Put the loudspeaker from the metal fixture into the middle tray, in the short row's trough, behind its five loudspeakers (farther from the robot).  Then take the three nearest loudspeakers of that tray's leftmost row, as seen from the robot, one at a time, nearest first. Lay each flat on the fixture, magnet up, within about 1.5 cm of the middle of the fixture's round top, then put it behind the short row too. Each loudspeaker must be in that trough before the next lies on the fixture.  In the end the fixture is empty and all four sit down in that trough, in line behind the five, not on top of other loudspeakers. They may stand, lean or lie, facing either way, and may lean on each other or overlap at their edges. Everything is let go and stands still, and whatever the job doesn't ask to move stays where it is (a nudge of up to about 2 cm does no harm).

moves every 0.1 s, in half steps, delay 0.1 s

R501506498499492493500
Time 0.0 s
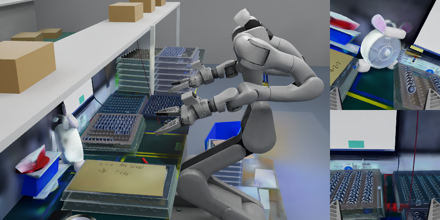C519 R508653766408535515515499599119e664615722 L489656638408537516503468595119e652612626

R499510497498482486500
R494508493499474484492
R493508490498470481492
R493510490499470479491
R489506490502470481495e423580636
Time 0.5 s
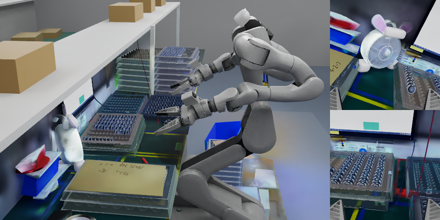C519 R510659765415552494493500600109e655628738 L489656638408537516503468595119e652612626

R489506490505468480492e418556654
R494512495506468478494
R493512497506470477491
R494514499509472476494
R493512501513476473491e417430675
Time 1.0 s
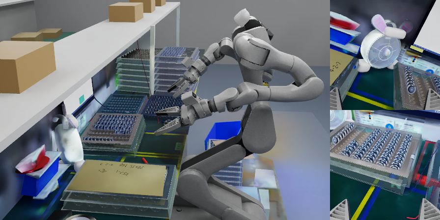C519 R509662763429567477469501595096e637637770 L489656638408537516503468595119e652612626

R495514502513480471493e429374686
R498522508519484463489e406344684
R503526508522484457493e373330664
R502526510526490453490e353310641
R499524513529496452493e340298607
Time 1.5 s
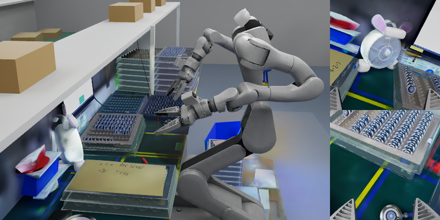C519 R510668760452584474457503590077e617616802 L489656638408537516503468595119e652612626

R495522515529504452490e330334571
R493520519523506464493e361400539
R474488543526510477500e372434524
R463470542520510490500e406464514
R465472528517510486494e397498503
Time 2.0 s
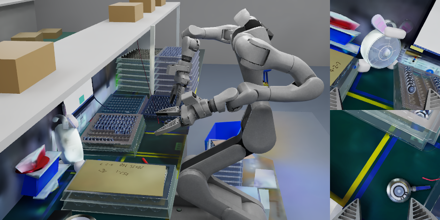C519 R514676759476596484458505591066e594597813 L489656638408537516503468595119e652612626

R465472523517510483494e393474503
R464474516518508480500e386438504
R466470515517506483500e399426504
R467468518518506480495e392404500
R470470521522508477495e384384494
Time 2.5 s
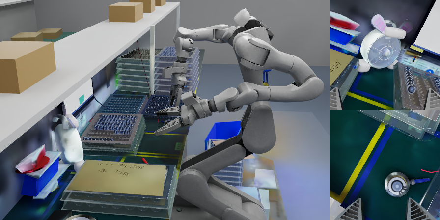C519 R513678759487598489462505592059e582596813 L489656638408537516503468595119e652612626

R474470528522508477500e393384492
R474466537523506484500e415392494
R474464545522506490500e440406496
R471464544519506498500e463426498
R464464530511504505500e482454501
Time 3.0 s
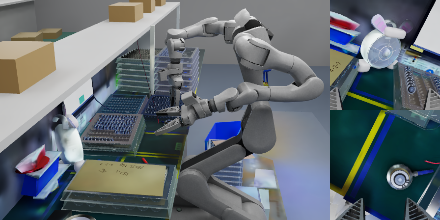C519 R514678761500600497466503594056e569586812 L489656638408537516503468595119e652612626

R471474511503500508500
R491492500
R496496500
R496496500
R496496500
hold
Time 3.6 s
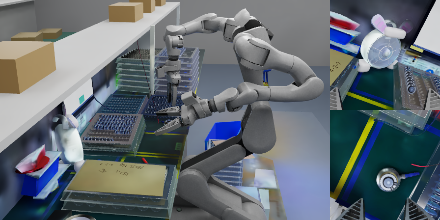C519 R510675762497600498466500594056e567582812 L489656638408537516503468595119e652612626

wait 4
R497514501501502498495
R497528503501504498495
R497546503500506496489
R499552502500506496491
R500542500e488492497
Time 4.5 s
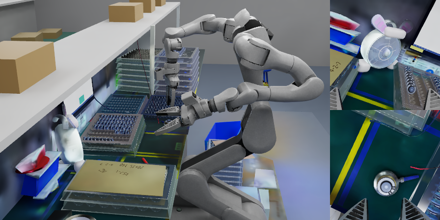C519 R508681763497600499468500595042e566583812 L489656638408537516503468595119e652612626

R502534501500504496493e488484497
R481516502502504501493
R489520504
R499522502
R505522503499504497500e492484498
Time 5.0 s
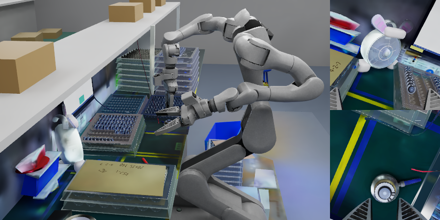C519 R507687763498600500469500595035e563582811 L489656638408537516503468595119e652612626

R504520502e492480498
R481502502
R492508503
R499514502
R504514502501502498500e490488498
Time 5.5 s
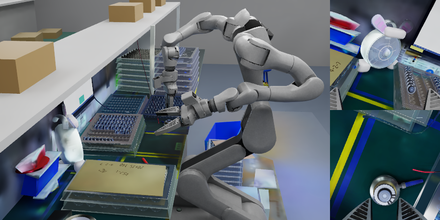C519 R506690763499600499470500595035e562580811 L489656638408537516503468595119e652612626

R505512503e490488498
R490496502
R495498502
hold
hold
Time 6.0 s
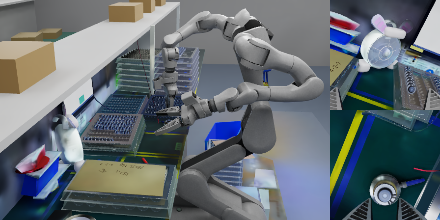C519 R507692763500600500471500596035e561579810 L489656638408537516503468595119e652612626

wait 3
R498512499
R496522498
R501530498
R501528498
R501524498
R502520496
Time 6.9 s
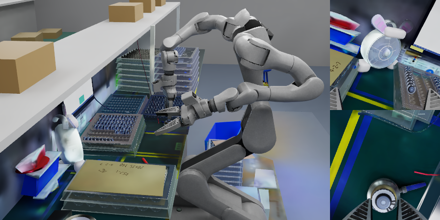C519 R506697763499600500471500596035e560580810 L489656638408537516503468595119e652612626

R502516496
R499514497
R499512497
R499512497
R499514497e491498496
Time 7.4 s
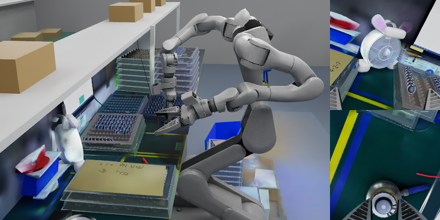C519 R506699763500600500471500596035e559581809 L489656638408537516503468595119e652612626

R501510498e493496497
hold
R496500500
hold
hold
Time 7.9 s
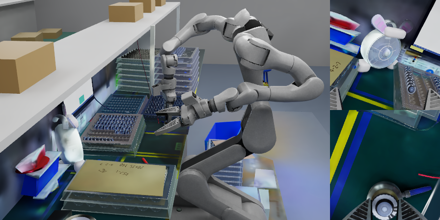C519 R506701762500600500471500596035e558581809 L489656638408537516503468595119e652612626

hold
hold
R500500500501500498479
R500500500501500498479
R503500497498500499492
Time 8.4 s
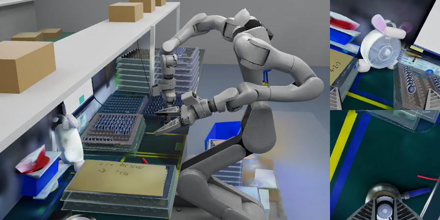C519 R505701763500600500471500596021e558581809 L489656638408537516503468595119e652612626

R505500498498500499493
R504500500500500500493
R503500499500500500493
R499486497
R495472496
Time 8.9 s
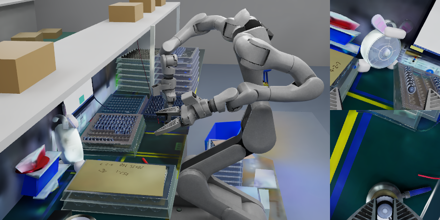C519 R506700762500600500471500596021e558580809 L489656638408537516503468595119e652612626

R473462483498504508490
R450460470496506514490
R427454453493508519504
R414450447494510522500
R409450440495512524500
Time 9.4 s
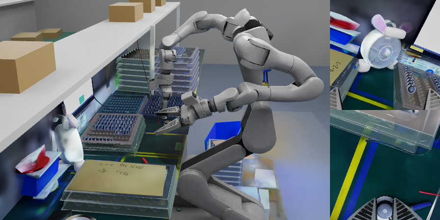C519 R493690754489599497477500597021e556578808 L489656638408537516503468595119e652612626

R405454438495512524490
R404468436495512526490
R403482433495512526504
R408496433495512524500
R405502434497512525500
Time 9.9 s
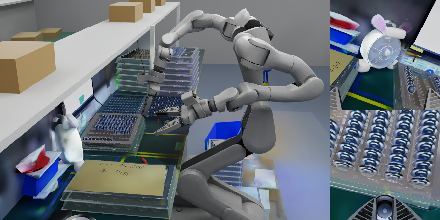C519 R468683738466594495488501599021e547578802 L489656638408537516503468595119e652612626

R404504436499512526490
R405504434497512525490
R406504432497512525504e445522443
R408506433499512526500e444522436
R408504433502510525500
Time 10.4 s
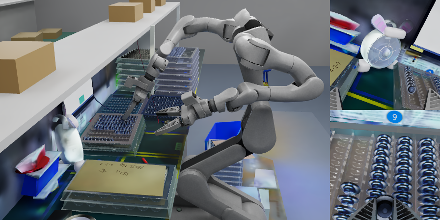C519 R445682724446584498498501600021e536583792 L489656638408537516503468595119e652612626

R411510435500510524490
R424510440499510522490
R439512450501510516504
R455510464501506512500e475512444
R469508472500504509500e481498460
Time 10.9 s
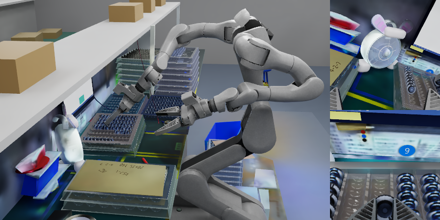C519 R425684711432573505507499600021e526591776 L489656638408537516503468595119e652612626

R483498485
R491492491498500504490
R497496501
R497496503500500500504
R497496501
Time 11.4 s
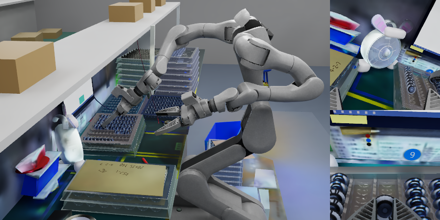C519 R422685708430571506508500600021e524591771 L489656638408537516503468595119e652612626

hold
hold
hold
R493502501500500504490
R488504503500500509504
R481508502500502513500
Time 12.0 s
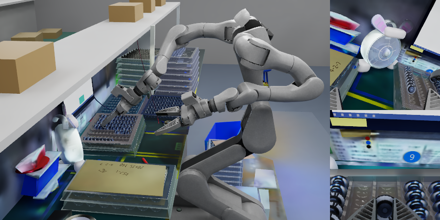C519 R421684709428569506508500600021e524591771 L489656638408537516503468595119e652612626

R483512503500502515500e497508488
R482514505501500518500e496508485
R472502498501500521490
R472504498501500518490
R484518501501500516504
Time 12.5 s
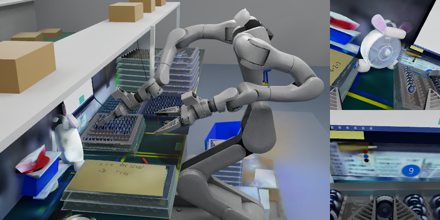C519 R415685710418557507509500600021e524595768 L489656638408537516503468595119e652612626

R488522501500500513500
R495526497500500509500e499520478
R496522498e497512479
R495512491500500504500
R499514497
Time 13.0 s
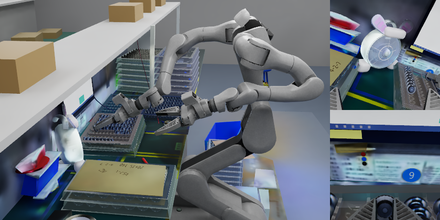C519 R411689711413549508509500600021e524600764 L489656638408537516503468595119e652612626

R503520497
R502516496
R502514496e497500488
R502514496e495498487
R499504497499500502514
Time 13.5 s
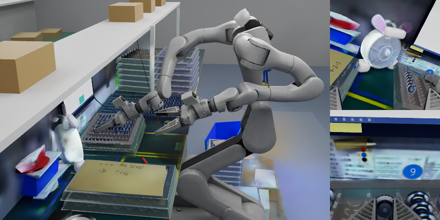C519 R412693711413549508509500600021e524602762 L489656638408537516503468595119e652612626

R500500500499500502505
hold
hold
hold
hold
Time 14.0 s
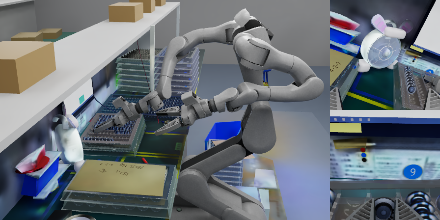C519 R412693711413549508509500600026e524601762 L489656638408537516503468595119e652612626

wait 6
R509492500
R518482499500500496500
R527464499499502493500
R533452500499502493500
R546452477494504489500e482432505
R555456462491506487500e481432493
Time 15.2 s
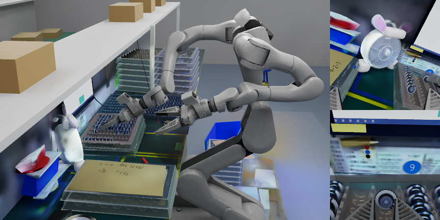C519 R422688709417556507510502599026e522594764 L489656638408537516503468595119e652612626

R556464436488506488500
R557482425484508486500
R555500424483508485500
R554514430485508484500e489496457
R550526444489508486500e491496454
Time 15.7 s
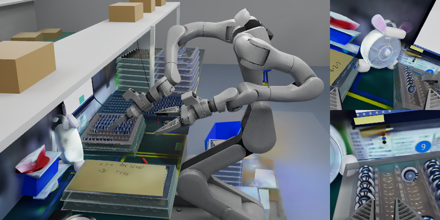C519 R436686692426567505518513598026e520589759 L489656638408537516503468595119e652612626

R533518447493504492500
R520514465494504495500
R517516477496504494500
R510510492e496488480
R505504498e494484484
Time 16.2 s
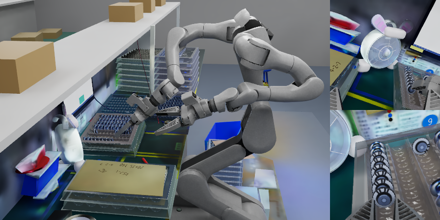C519 R443691684430571504521516596026e519590753 L489656638408537516503468595119e652612626

R495490497
R496494500
R497496503
R497496503
hold
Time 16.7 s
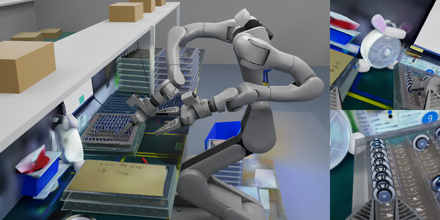C519 R442690683429571504521516596026e518589751 L489656638408537516503468595119e652612626

hold
hold
hold
R489508499500500504500
R480512500499500506500
R487514499
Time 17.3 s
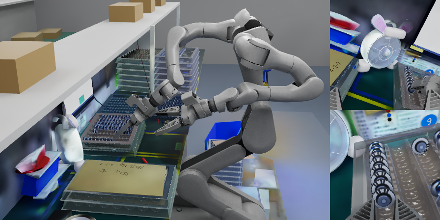C519 R440690684428569504521516596026e518589750 L489656638408537516503468595119e652612626

R490514498500498504500e498490477
R490514498500498504500e496486471
R484498492499500506500
R486502498499500506500
R496506500
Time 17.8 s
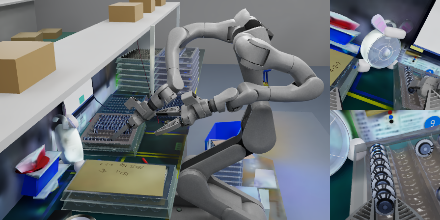C519 R436692684425566504521518596026e518588746 L489656638408537516503468595119e652612626

R498510499e499496484
R495510497501498503500e499496482
R487502499
R494502499
R502506501
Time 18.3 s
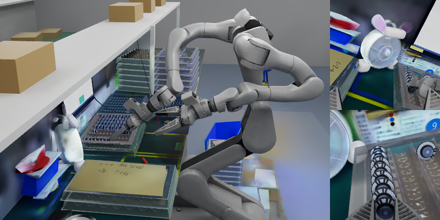C519 R434693684424565504520518596026e518588744 L489656638408537516503468595119e652612626

R504508500
R504508500
R504508500
R504506500
R503504499
hold
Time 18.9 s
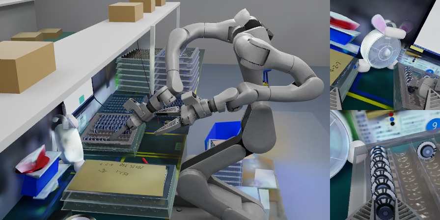C519 R435694684424565504520518596026e518589744 L489656638408537516503468595119e652612626

hold
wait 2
R500500500499500502488
R500500500499500502488
R500498500500500500493
R500498500500500500494
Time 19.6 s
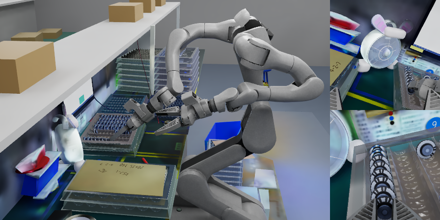C519 R435694684424565504520518596021e518589744 L489656638408537516503468595119e652612626

R500498500500500500494
R496486498500500500504
R491474500
R494448504
R500430509
R527442537502494490500
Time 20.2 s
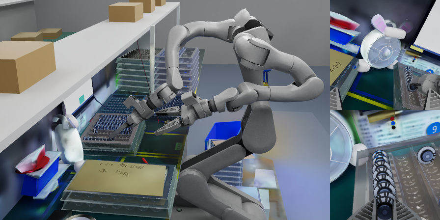C519 R435689684424565503519518597021e518583747 L489656638408537516503468595119e652612626

R550462567503490479500
R562478586504488473500
R564484589505486471500
R568490596505486471500
R567490593505486471500
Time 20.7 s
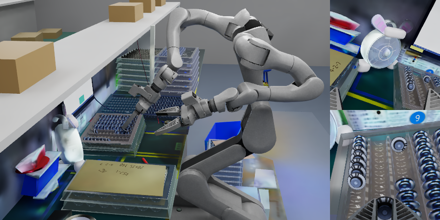C519 R451684701440580498511510599021e521565767 L489656638408537516503468595119e652612626

R568490591505484471500e557458597
R569490589505484471500e561470592
R569494594506484472500
R567492588505484474500
R563490587505484474500
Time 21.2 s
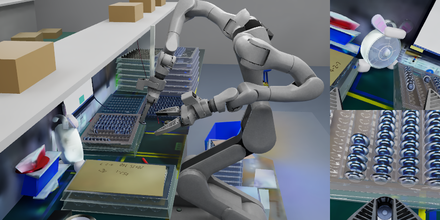C519 R472685724465594495498504600021e534554787 L489656638408537516503468595119e652612626

R561492588505482474500e544490543
R561504588505482474500e534506536
R568516587506484472500
R566524586508484473500
R561526581507484475500
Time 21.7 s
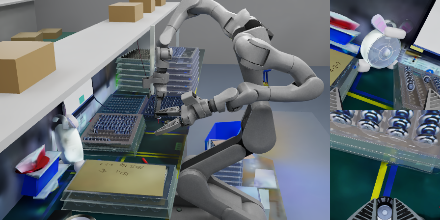C519 R491688746491600497482501598021e542552795 L489656638408537516503468595119e652612626

R554526569506488478500e502522510
R550526558505490480500e500528509
R538520542504492486500
R526514530502494490500
R513508515501498494500
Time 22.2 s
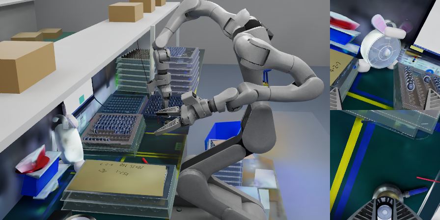C519 R503693761509600502472501596021e542555797 L489656638408537516503468595119e652612626

R504504506
hold
hold
hold
R502512501
R503522499
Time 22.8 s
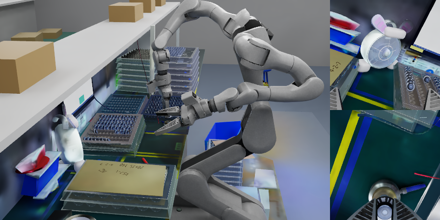C519 R504694762510599502472501596021e542557796 L489656638408537516503468595119e652612626

R498524499
R497522501
R496514500
R496510500
R494512499
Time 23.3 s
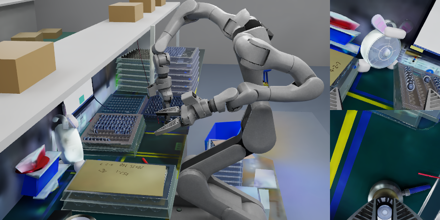C519 R505699762511599502472501596021e541559796 L489656638408537516503468595119e652612626

R494508499
R496506500
R494506499
R494504499501498503514
R494502499501498503511
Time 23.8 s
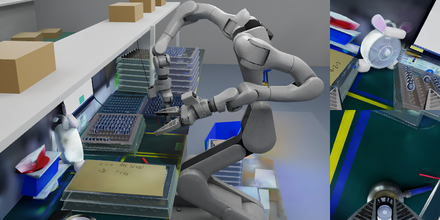C519 R505700762510599502472501596024e540560796 L489656638408537516503468595119e652612626

R496500500499500502507
R495500502
R496500500
hold
R502494501497500512500
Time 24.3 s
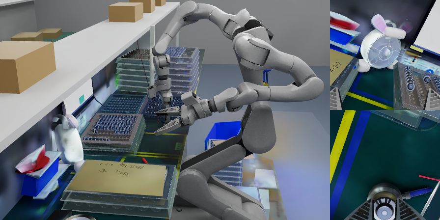C519 R504701762510600502472501596030e542560798 L489656638408537516503468595119e652612626

R507490503494498522500
R504488500495500515500
R495490496497502505500e523504517
R492496503
hold
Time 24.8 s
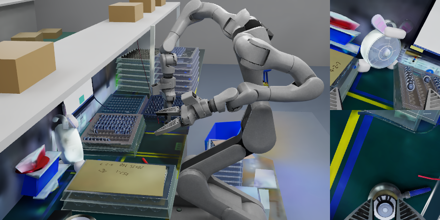C519 R505699762500600500471500596030e549560803 L489656638408537516503468595119e652612626

R503502503
hold
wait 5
R502504501
R504506502
R503506499
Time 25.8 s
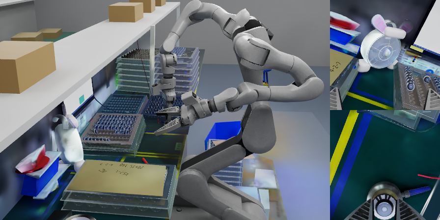C519 R506700762500600500471500596030e549560803 L489656638408537516503468595119e652612626

R501506498
hold
hold
hold
hold
hold
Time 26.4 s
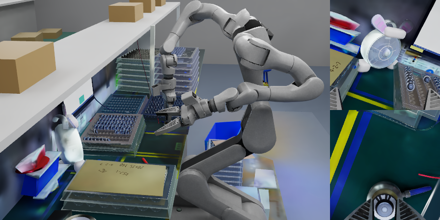C519 R506701762500600500471500596030e549561803 L489656638408537516503468595119e652612626

hold
hold
R500500500500500500484
R500500500500500500484
R500500500500500500492
R500500500500500500493
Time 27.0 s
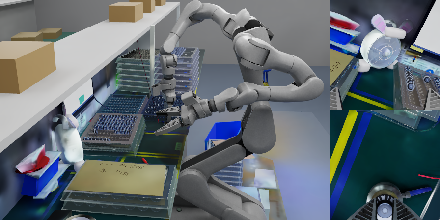C519 R505701762500600500471500596021e550560803 L489656638408537516503468595119e652612626

R500500500500500500494
R500500500500500500494
R498486499
R496472498499502502490
R474460484497504507490
R453458469497506512504
R427452453495510520500
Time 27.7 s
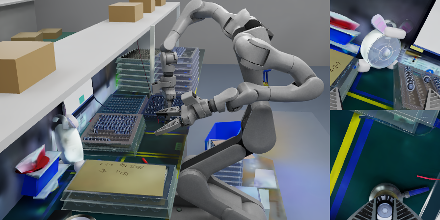C519 R502695760496600499473500596021e550559803 L489656638408537516503468595119e652612626

R415448445494510523500e500498500
R409448440494510523500e495504497
R411454441494512523500
R414474438494514523500
R409484436494514523500
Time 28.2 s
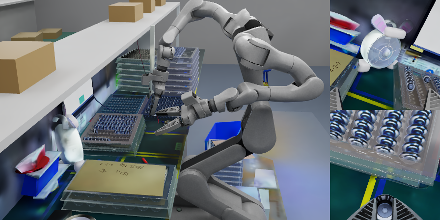C519 R480684747476597496482499598021e548559802 L489656638408537516503468595119e652612626

R409496434495512524500
R409502436495512524500
R409504436498512523500e453548467
R406502437499512526500e450552459
R412510437498512523500
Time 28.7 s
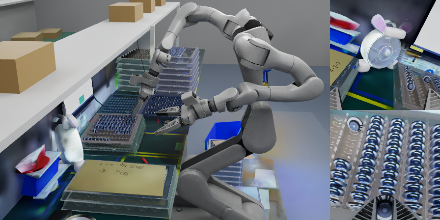C519 R453682729452588498494500600021e536567793 L489656638408537516503468595119e652612626

R409508436498512523500
R407506435500512524500
R412508437500512524500
R425510443499510522500
R439512452501508518500
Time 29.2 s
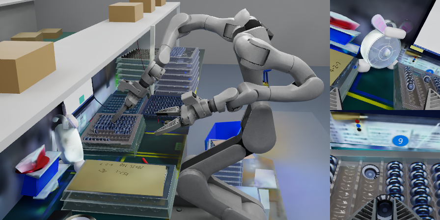C519 R430683715434575503505500600021e525578778 L489656638408537516503468595119e652612626

R455508464501504512500
R469506472500502509500e483506457
R483500485e488494473
R491492491
R492490498
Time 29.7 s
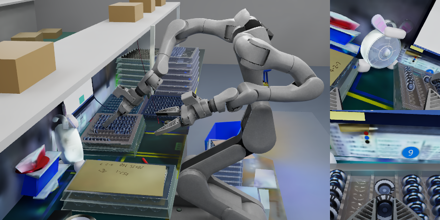C519 R424685710429571505507499600021e521582769 L489656638408537516503468595119e652612626

R493492501
R493492501
R496494500
hold
hold
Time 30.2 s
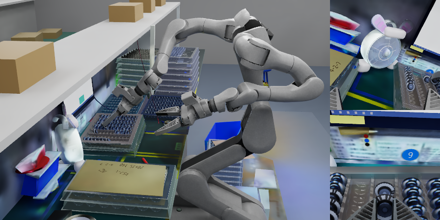C519 R423684710429570506508500600021e521582769 L489656638408537516503468595119e652612626

hold
R496502500500502504500
R494504499500502509500
R493512501501500512500
R495516502503500512500e496510485
R494518504503500517500e495512478
R489512495501498518500
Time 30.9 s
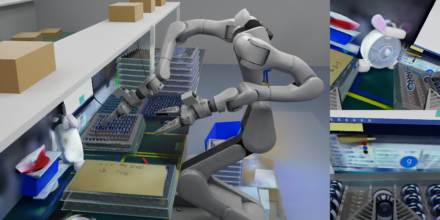C519 R420685711423563507509500600021e521585767 L489656638408537516503468595119e652612626

R491516491501498516500
R493524497501500516500
R496528498501500512500
R501530498500500509500e499524473
R503524499501500507500e497512474
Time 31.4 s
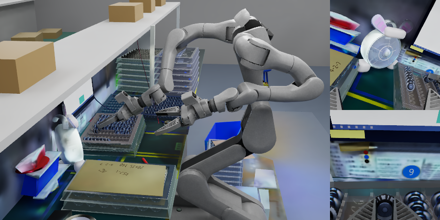C519 R416688711415551507509500600021e521592763 L489656638408537516503468595119e652612626

R502516490
R504518495
R505522503
R505522503
R505520503e497502483
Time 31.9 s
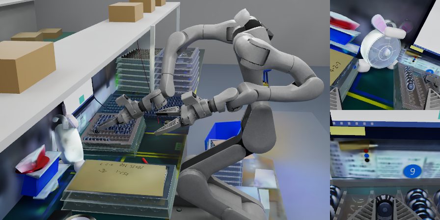C519 R416691710413549507509500600021e520594759 L489656638408537516503468595119e652612626

R506520501500500500500e496500480
R501504494501498503514
R501502498501500503505
R504504502
R505508503
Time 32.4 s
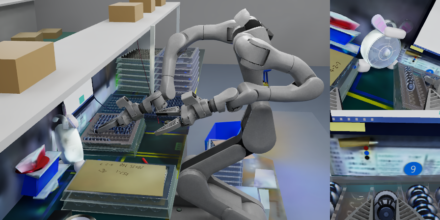C519 R416692710412548507508500600028e520594756 L489656638408537516503468595119e652612626

R505510503
R505508503
R504506502
R502504501
hold
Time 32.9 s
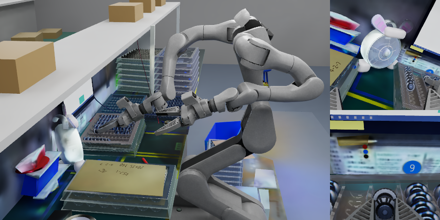C519 R416693710413548508509500600026e520594756 L489656638408537516503468595119e652612626

hold
hold
R510490498499498497500
R521480499500500496500
R531458495499500493500
R541446488497500492500
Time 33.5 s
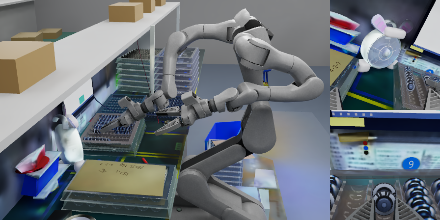C519 R421691709415551507508500600026e519590757 L489656638408537516503468595119e652612626

R545450464491504487500e487428494
R547460436484508482500e490440480
R540472408480508482500
R539494410480510482500
R534518427485508484500
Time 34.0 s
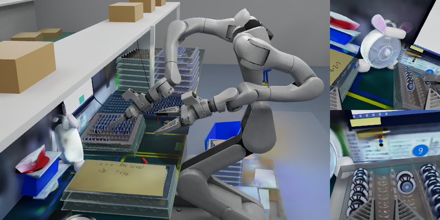C519 R432684695422563505515510598026e517580755 L489656638408537516503468595119e652612626

R531534442489506486500e497514459
R523532460492506488500e497506463
R512516464494502495500
R507508479
R506506492
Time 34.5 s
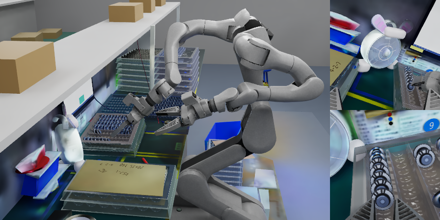C519 R438690684429570503520516597026e517583748 L489656638408537516503468595119e652612626

R500500496
R500500496
R502500496
R502500496
hold
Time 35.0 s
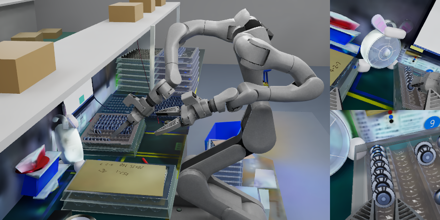C519 R437690684429570503520516597026e517583748 L489656638408537516503468595119e652612626

hold
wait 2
R489506499
R480512500500502500500
R486514502
R489514499
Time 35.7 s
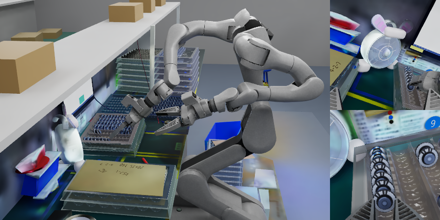C519 R435691684429570504522517596026e517585747 L489656638408537516503468595119e652612626

R489512499
R490512502
R492510503
R495508502503502499500
R495508502
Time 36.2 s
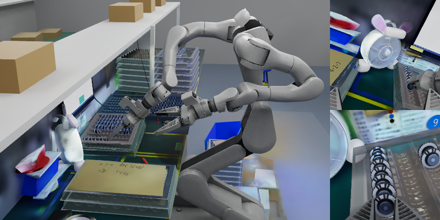C519 R432693684429570504522517596026e518587746 L489656638408537516503468595119e652612626

R495510502
R492510503
R495508502
R500506500
R502504501
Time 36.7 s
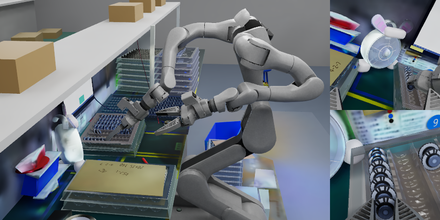C519 R431694684429570505523516596026e518588745 L489656638408537516503468595119e652612626

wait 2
R501502503500500500488
R501502503500500500488
R500502500500500500493
R500500500500500500494
R502502501500500500494
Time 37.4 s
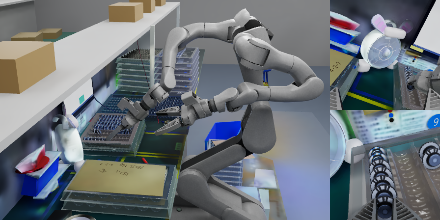C519 R431694684429570505522516596021e518587746 L489656638408537516503468595119e652612626

R497490501500500500504
R493478501
R493454501
R495434502
R520438529502494492500
R544452553503490484500
R555466572502488481500
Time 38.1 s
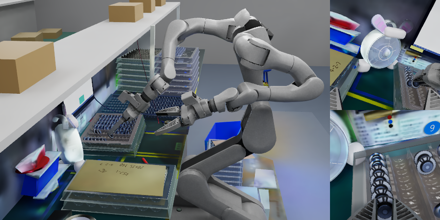C519 R436685689434575503520513597021e518577754 L489656638408537516503468595119e652612626

R561478577503486479500
R565488588504486478500e532450601
R565488583504486478500e540458598
R565490583504484478500
R563490582504484478500
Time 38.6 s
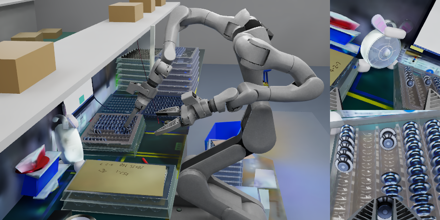C519 R454685707450587498510508599021e524564775 L489656638408537516503468595119e652612626

R561486581505484480500
R564486580505484480500
R563486578505482480500e553482562
R563488578506482478500e551492557
R568496582504484478500
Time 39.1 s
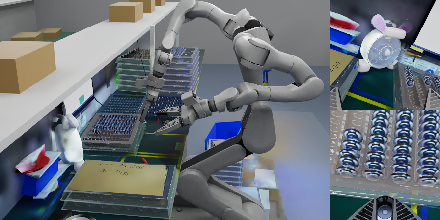C519 R473685727471596496496503600021e536556790 L489656638408537516503468595119e652612626

R562498584506484478500
R559506582507484481500
R558514580507484481500
R559520578505484480500
R555522576507484481500e518520519
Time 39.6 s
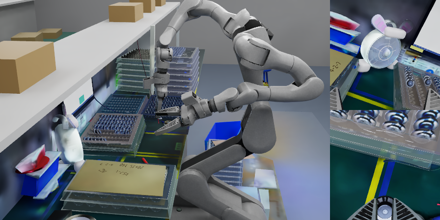C519 R492689747492600497481501598021e544555798 L489656638408537516503468595119e652612626

R548518564506488483500e513522515
R544520551505490485500
R531516538504492491500
R523512531503494493500
R509506518
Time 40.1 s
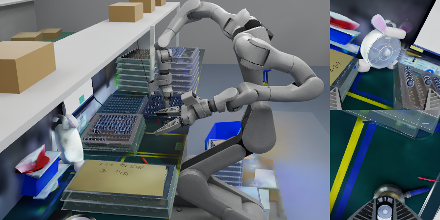C519 R504694761506600501472501596021e546558800 L489656638408537516503468595119e652612626

R500502509
R497500505
R497500505
R497500505
R497500505
R498498504
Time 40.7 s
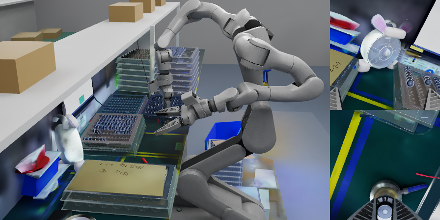C519 R504694762506600501471500596021e546559800 L489656638408537516503468595119e652612626

hold
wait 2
R498510499
R498520499
R501524498
R499522497
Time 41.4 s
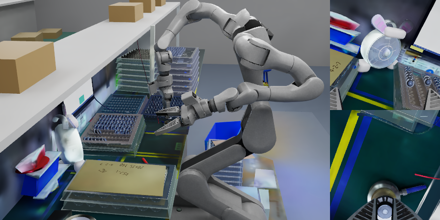C519 R504697762506600502471500596021e545560800 L489656638408537516503468595119e652612626

R499514497
R500510496
R498512495
R497508497
R497506497
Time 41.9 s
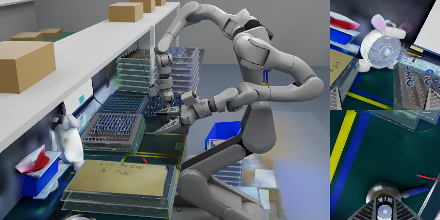C519 R505699763507600502471500596021e544562800 L489656638408537516503468595119e652612626

R497506497
R498504495499500502514
R496502494499500502511
R498502495498500499507
hold
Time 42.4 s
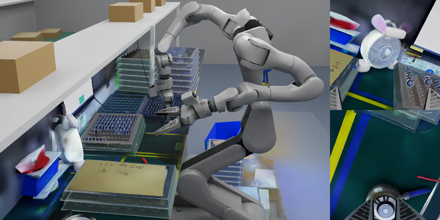C519 R504700762506600502471500596030e544562800 L489656638408537516503468595119e652612626

hold
hold
R504496500498500508500
R508492502496500514500
R504490502495502511500
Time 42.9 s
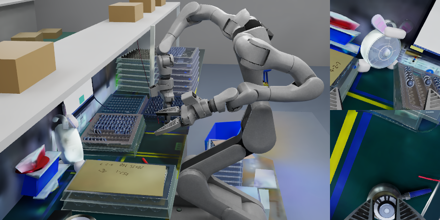C519 R506700762502600500471500596030e547563802 L489656638408537516503468595119e652612626

R496492500
R495496502
R497498503
R497498503
R497498503
R497498503
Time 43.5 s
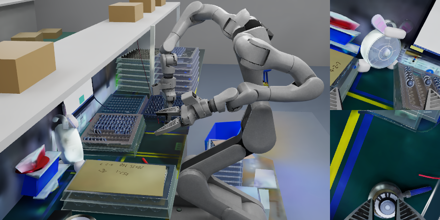C519 R505699762500600499471501596030e551562804 L489656638408537516503468595119e652612626

hold
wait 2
R498502504
R497506505
R498508504
R503508499
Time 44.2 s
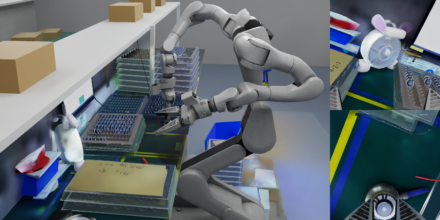C519 R504700763499600500471500596030e551562804 L489656638408537516503468595119e652612626

R503506497
R503504497
R503504497
R505504498
R503502497
hold
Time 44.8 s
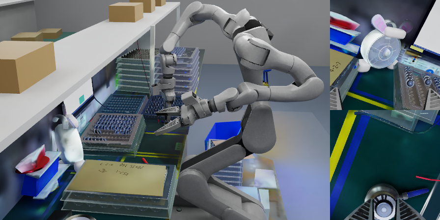C519 R505700763500600499472501596030e551563804 L489656638408537516503468595119e652612626

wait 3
R500500500500500500484
R500500500500500500484
R500500500500500500493
R500500500500500500494
R500500500500500500494
R500500500500500500494
R499488497500500500504
R497474497
R476462485499502506500
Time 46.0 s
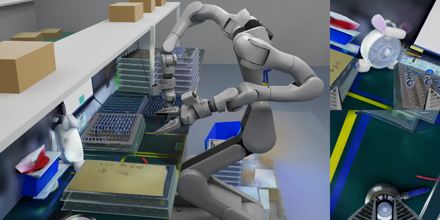C519 R505699763500600499472501596021e551562804 L489656638408537516503468595119e652612626

R455458473499506513500
R432454455496508518500
R421450448494510522500
R413450444495512524500e496502498
R412452444495512524500e493508497
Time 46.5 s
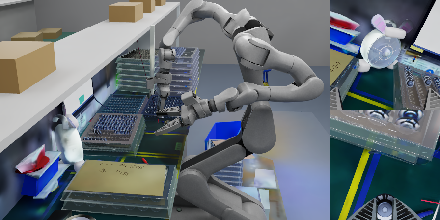C519 R488687752483599497479500598021e550560803 L489656638408537516503468595119e652612626

R420474441494512523500
R417486437495512524500
R416496434497512525500
R417502433497512525500
R418506433498512523500
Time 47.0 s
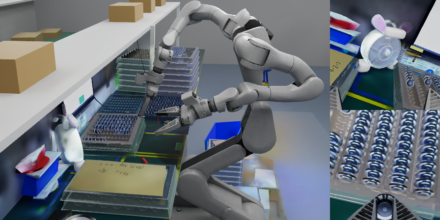C519 R464682736461592496491500600021e542564798 L489656638408537516503468595119e652612626

R415506436498510523500
R412506437499510526500e449548452
R412506437501512527500
R418510435500512524500
R419510436501510522500
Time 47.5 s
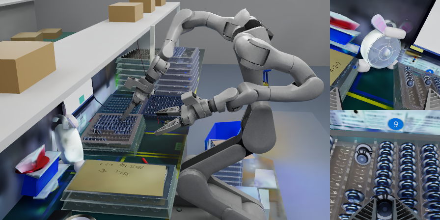C519 R443682722442581500500500600021e531573788 L489656638408537516503468595119e652612626

R432510447501510521500
R444512454501508516500
R461510464501504512500e473512444
R470506475500504509500e480498453
R481496484
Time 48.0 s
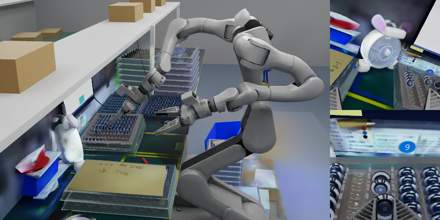C519 R428685710430572505508500600021e523582773 L489656638408537516503468595119e652612626

R490492493
R498498504
R497498505
R498496504
R498496504
R497496503
hold
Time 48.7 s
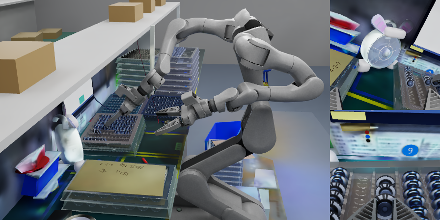C519 R427685709430571505508501600021e522582770 L489656638408537516503468595119e652612626

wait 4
R497502501502500505500
R495504502502500510500
R495510497500498513500
R497516497500498513500e494506480
R500518496502500514500e491508472
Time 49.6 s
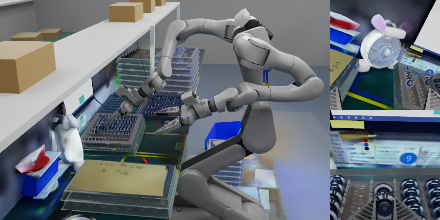C519 R425686712424565507509500600021e522584769 L489656638408537516503468595119e652612626

R491506487501500518500
R491512491501500518500
R497522497501500516500
R498524495500498513500e495524467
R501526494500498509500e494516466
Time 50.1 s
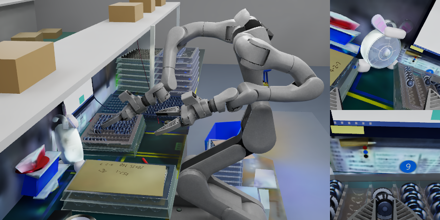C519 R422688711416553508509499600021e521589764 L489656638408537516503468595119e652612626

R498514486499498506500
R502516490
R504518495499500502500
R504518495e497506479
R505516494e496500476
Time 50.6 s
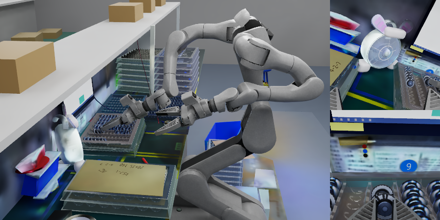C519 R421692711413549508509500600021e520592759 L489656638408537516503468595119e652612626

R503512493
R499508497
R501508498499500502514
R505510498500500500505e498502490
R506508496e498498490
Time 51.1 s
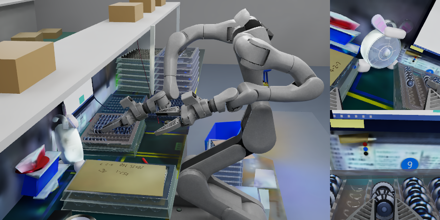C519 R421693711413548508509499600028e520592756 L489656638408537516503468595119e652612626

R503502495
R502502496
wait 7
R509492500
R519482498499500497500
R530466496499500493500
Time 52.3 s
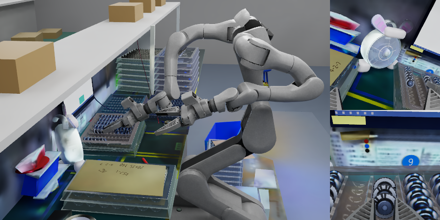C519 R424693710414550507508499600026e519589755 L489656638408537516503468595119e652612626

R536452494497502492500
R536454466491506487500e489430490
R530460439484508482500e491438481
R516474408482506483500
R508496411482508481500
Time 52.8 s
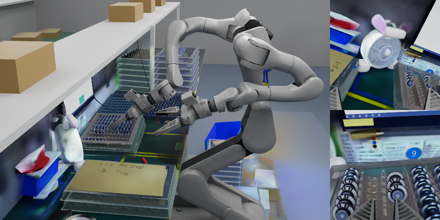C519 R432684698422562506514508599026e517579754 L489656638408537516503468595119e652612626

R503518431485508484500
R506534445489508486500
R510534460492506490500
R509526471494504493500
R507518485
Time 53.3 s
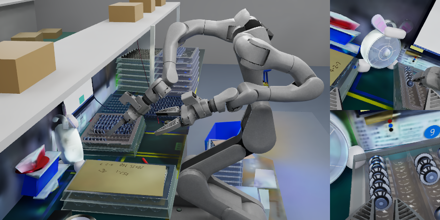C519 R432688686428569504520516597026e517583749 L489656638408537516503468595119e652612626

R503508493
R503504497
R503504497
R503504497
R503504497
R503502499
hold
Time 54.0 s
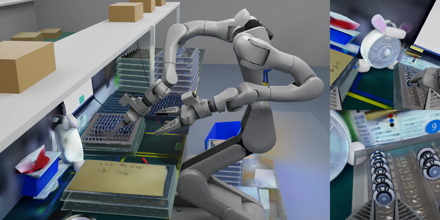C519 R433690684429570504521516596026e517585748 L489656638408537516503468595119e652612626

hold
R491510500499500502500
R481516502499500506500
R484512501
R485508500
R483506499500498504500
R487506500502498505500
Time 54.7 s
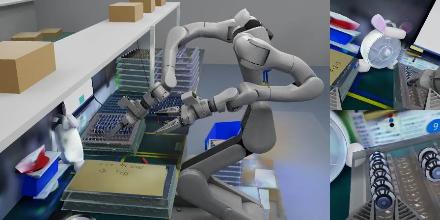C519 R429693685427568504521517596026e518588747 L489656638408537516503468595119e652612626

R488506501
R489502499
R489502499500498504500
R489504499
R488506501500500504500
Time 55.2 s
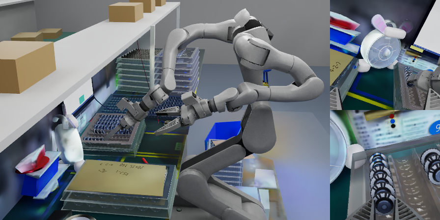C519 R427694685426567504520517596026e518590746 L489656638408537516503468595119e652612626

R491502500
R495500502
R497498503
R497498503
R497498503
R497498503
R497498503
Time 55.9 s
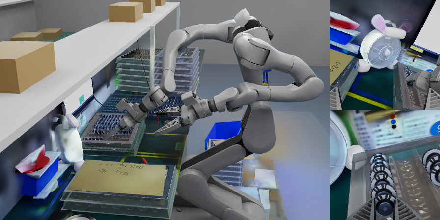C519 R427695684425566504520518596026e518591745 L489656638408537516503468595119e652612626

hold
hold
R499500502500500500488
R500500500500500500489
R500500500500500500493
R500500500500500500494
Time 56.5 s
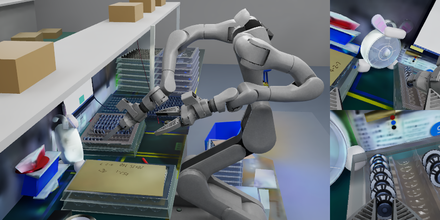C519 R426695685425566504520517596021e518591746 L489656638408537516503468595119e652612626

R500500500500500500494
R496488500500500500504
R491476500
R493452501
R499436502
R527444528502494490500
R554458554502490481500
R567474573502488477500
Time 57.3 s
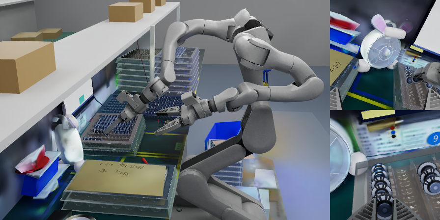C519 R430685688428569502518515597021e518580752 L489656638408537516503468595119e652612626

R570484577503486475500
R574492583505486474500
R575492581505486474500
R577492582504486473500e546454587
R578492580504486473500e551464585
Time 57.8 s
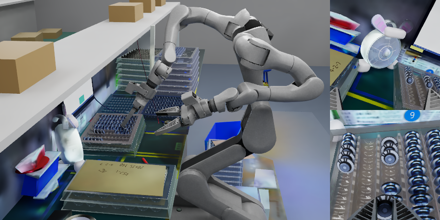C519 R450684708446584497508508599021e524563774 L489656638408537516503468595119e652612626

R576494579504486473500
R575492577505484474500
R575490577505484474500
R577492576505484474500e547486551
R573494576505484476500e544496547
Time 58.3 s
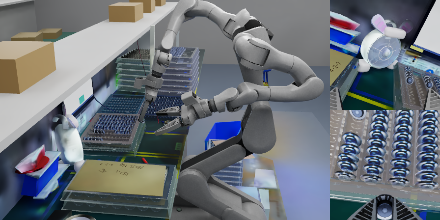C519 R473685730472596496494502600021e536554790 L489656638408537516503468595119e652612626

R574500578505484476500
R574510578505484474500
R571516575505484474500
R569520574506486477500
R568522571506486477500e512520517
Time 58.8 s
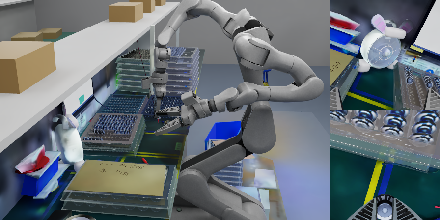C519 R493689750495600499480500598021e542555796 L489656638408537516503468595119e652612626

R559520558505486480500e509524513
R555522548504490482500
R543516535502492486500
R532512526502494490500
R519506511501498494500
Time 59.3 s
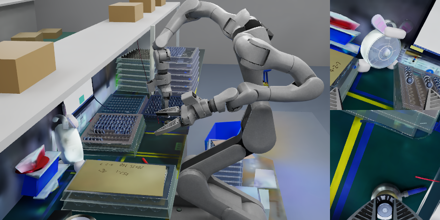C519 R504693762508600503472500596021e543558798 L489656638408537516503468595119e652612626

R508502502
hold
R503500499
R503500499
R503500497
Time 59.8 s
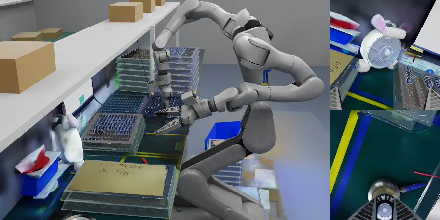C519 R504694762510600502472500596021e543558798 L489656638408537516503468595119e652612626

hold
hold
R503510499
R501520498
R499516497
R496514498
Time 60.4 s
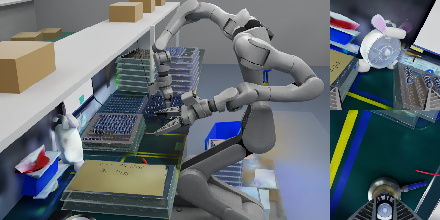C519 R506696762510599503472501596021e543560798 L489656638408537516503468595119e652612626

R494514499
R495512497
R495510497
R496510498
R496506498
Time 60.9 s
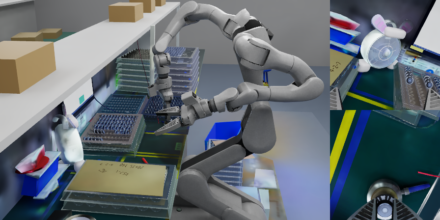C519 R505699762510599503472500596021e542561798 L489656638408537516503468595119e652612626

R495506497
R495506497
R495504497499500502514
R495500497499500502510
R496500498499500502506
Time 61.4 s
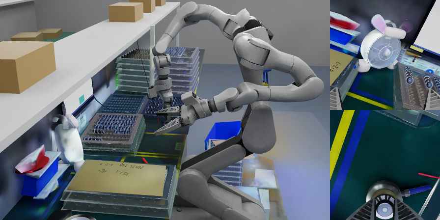C519 R505700763510599503471500596027e542562798 L489656638408537516503468595119e652612626

R496500498
R497500497
hold
R500494500497500512500
R502490501494500522500
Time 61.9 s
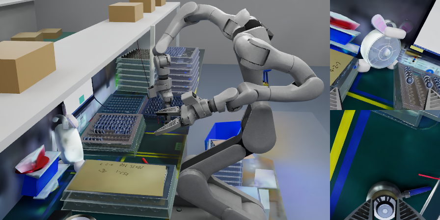C519 R505701762507600502471501596030e544562799 L489656638408537516503468595119e652612626

R500490500495502515500
R495492497497502505500
R495498506
R497498505
R497498505
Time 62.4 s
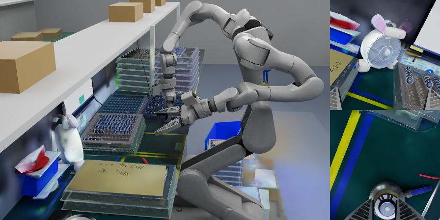C519 R505700762500600499471501596030e550561804 L489656638408537516503468595119e652612626

R497498505
R498500504
hold
R500502504
R502506505
R502506505
R501506503
R500506500
R501506498
R503504497
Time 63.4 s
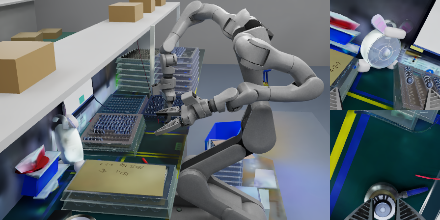C519 R505700763500600500471500596030e550562804 L489656638408537516503468595119e652612626

R503504497
R503504497
R503504497
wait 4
R500500500500500500484
R500500500500500500484
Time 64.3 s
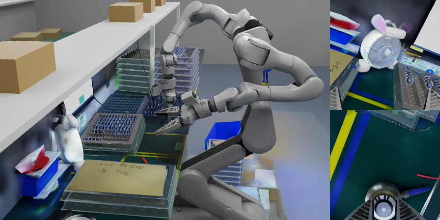C519 R505700763500600500471500596026e550562804 L489656638408537516503468595119e652612626

R500500500500500500493
R500500500500500500494
R500500500500500500494
R500500500500500500504
R499486497
R497474497
R477462483499504506500
R460458473497506512500
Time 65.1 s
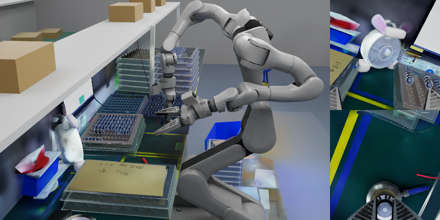C519 R505698762500600500472500596021e550561804 L489656638408537516503468595119e652612626

R437452455493508519500
R424450445494510522500
R416448439495512524500
R416450439495512524500e493506497
R415464436495512526500e485518493
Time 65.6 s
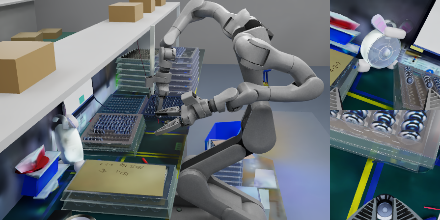C519 R487687750482598496480500598021e550558803 L489656638408537516503468595119e652612626

R423486438495514524500
R423496433495514524500
R419502432495514524500
R421506433498512523500
R418506433500512524500
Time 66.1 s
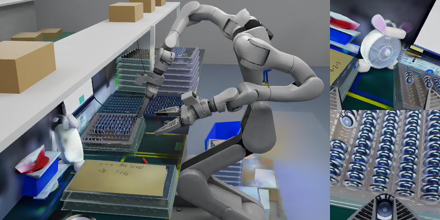C519 R462682732456590497493500600021e541565797 L489656638408537516503468595119e652612626

R417506433499512526500
R418506433499512526500
R422508435500512524500
R424510436501512522500
R438512445502510519500
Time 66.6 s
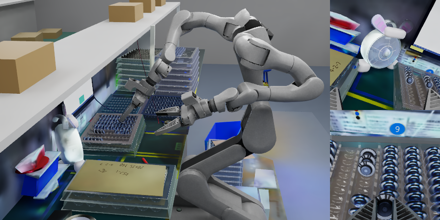C519 R440683717437577503505500600021e528574783 L489656638408537516503468595119e652612626

R448512451501508516500e463524428
R462508463501506512500e472506441
R473504472501502507500
R488504488
R500506500
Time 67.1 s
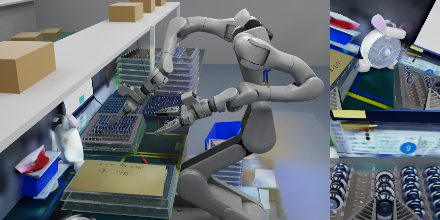C519 R430684709430571506508500600021e522580771 L489656638408537516503468595119e652612626

R502502501
hold
hold
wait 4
R497502501500502504500
R495504502501500512500
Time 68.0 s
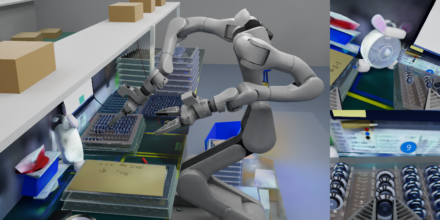C519 R430684709429570506509500600021e521580769 L489656638408537516503468595119e652612626

R493508501502498514500
R496510498502500514500e490500473
R494512499501500516500e487500465
R485500491500496520500
R484502492500496520500
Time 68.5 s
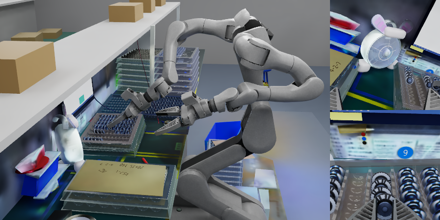C519 R428686710420559507509500600021e520583765 L489656638408537516503468595119e652612626

R491516496501498516500
R495520497502500514500e493522459
R498520495501500512500e492514456
R497508483498498508500
R498510490
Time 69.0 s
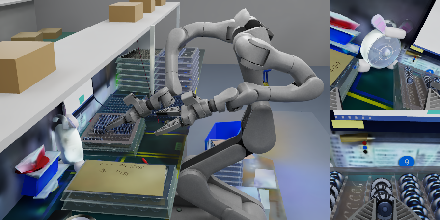C519 R426690710414550508509500600021e519588758 L489656638408537516503468595119e652612626

R498512499
R500514500e496498476
R500514500501498503500e495496473
R497504497
R496504498
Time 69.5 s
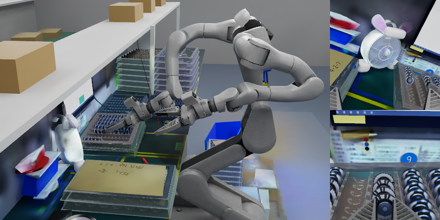C519 R426693710413548507508500600021e519590755 L489656638408537516503468595119e652612626

R501506498500500500514
R502504501500500500505
hold
hold
hold
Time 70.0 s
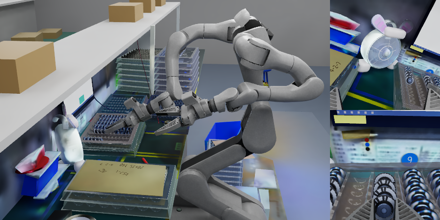C519 R426694710413548507508500600026e519590754 L489656638408537516503468595119e652612626

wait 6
R510490498
R519482498499500497500
R527464495499500493507
R530448492500500491507e489422495
R534440489499500482538e491396500
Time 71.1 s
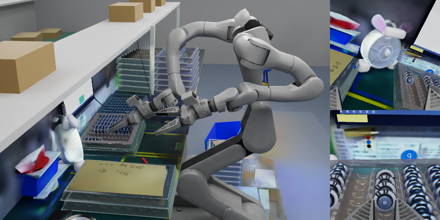C519 R433690710416553508509500600031e518582756 L489656638408537516503468595119e652612626

R531428475498498477535
R528428478498500475540
R526434488499500473536
R522444490499498478540
R518450491499500484530e514440517
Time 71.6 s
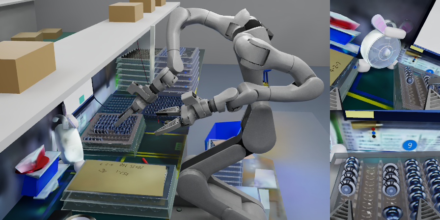C519 R442677704430572506508500600104e519562759 L489656638408537516503468595119e652612626

R510470493500500491516e508464506
R498482495501498498506
R496492498
R497492497
R497492497
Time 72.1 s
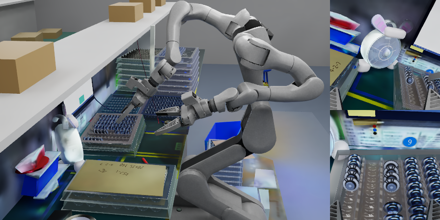C519 R443674704434575506508499600118e520556761 L489656638408537516503468595119e652612626

R497492497
R498494499
hold
hold
hold
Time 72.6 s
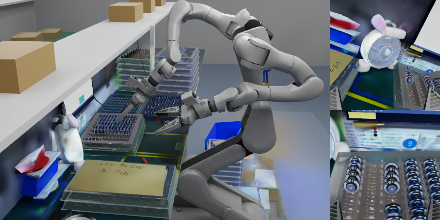C519 R443673704433574506508500600118e520556761 L489656638408537516503468595119e652612626

hold
hold
hold
hold
hold
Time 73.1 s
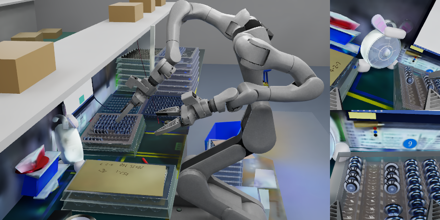C519 R443673704433574506508500600118e520556761 L489656638408537516503468595119e652612626

hold
hold
hold
hold
hold
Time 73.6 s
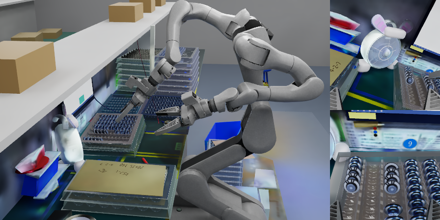C519 R443673704433574506508500600118e520556761 L489656638408537516503468595119e652612626

done
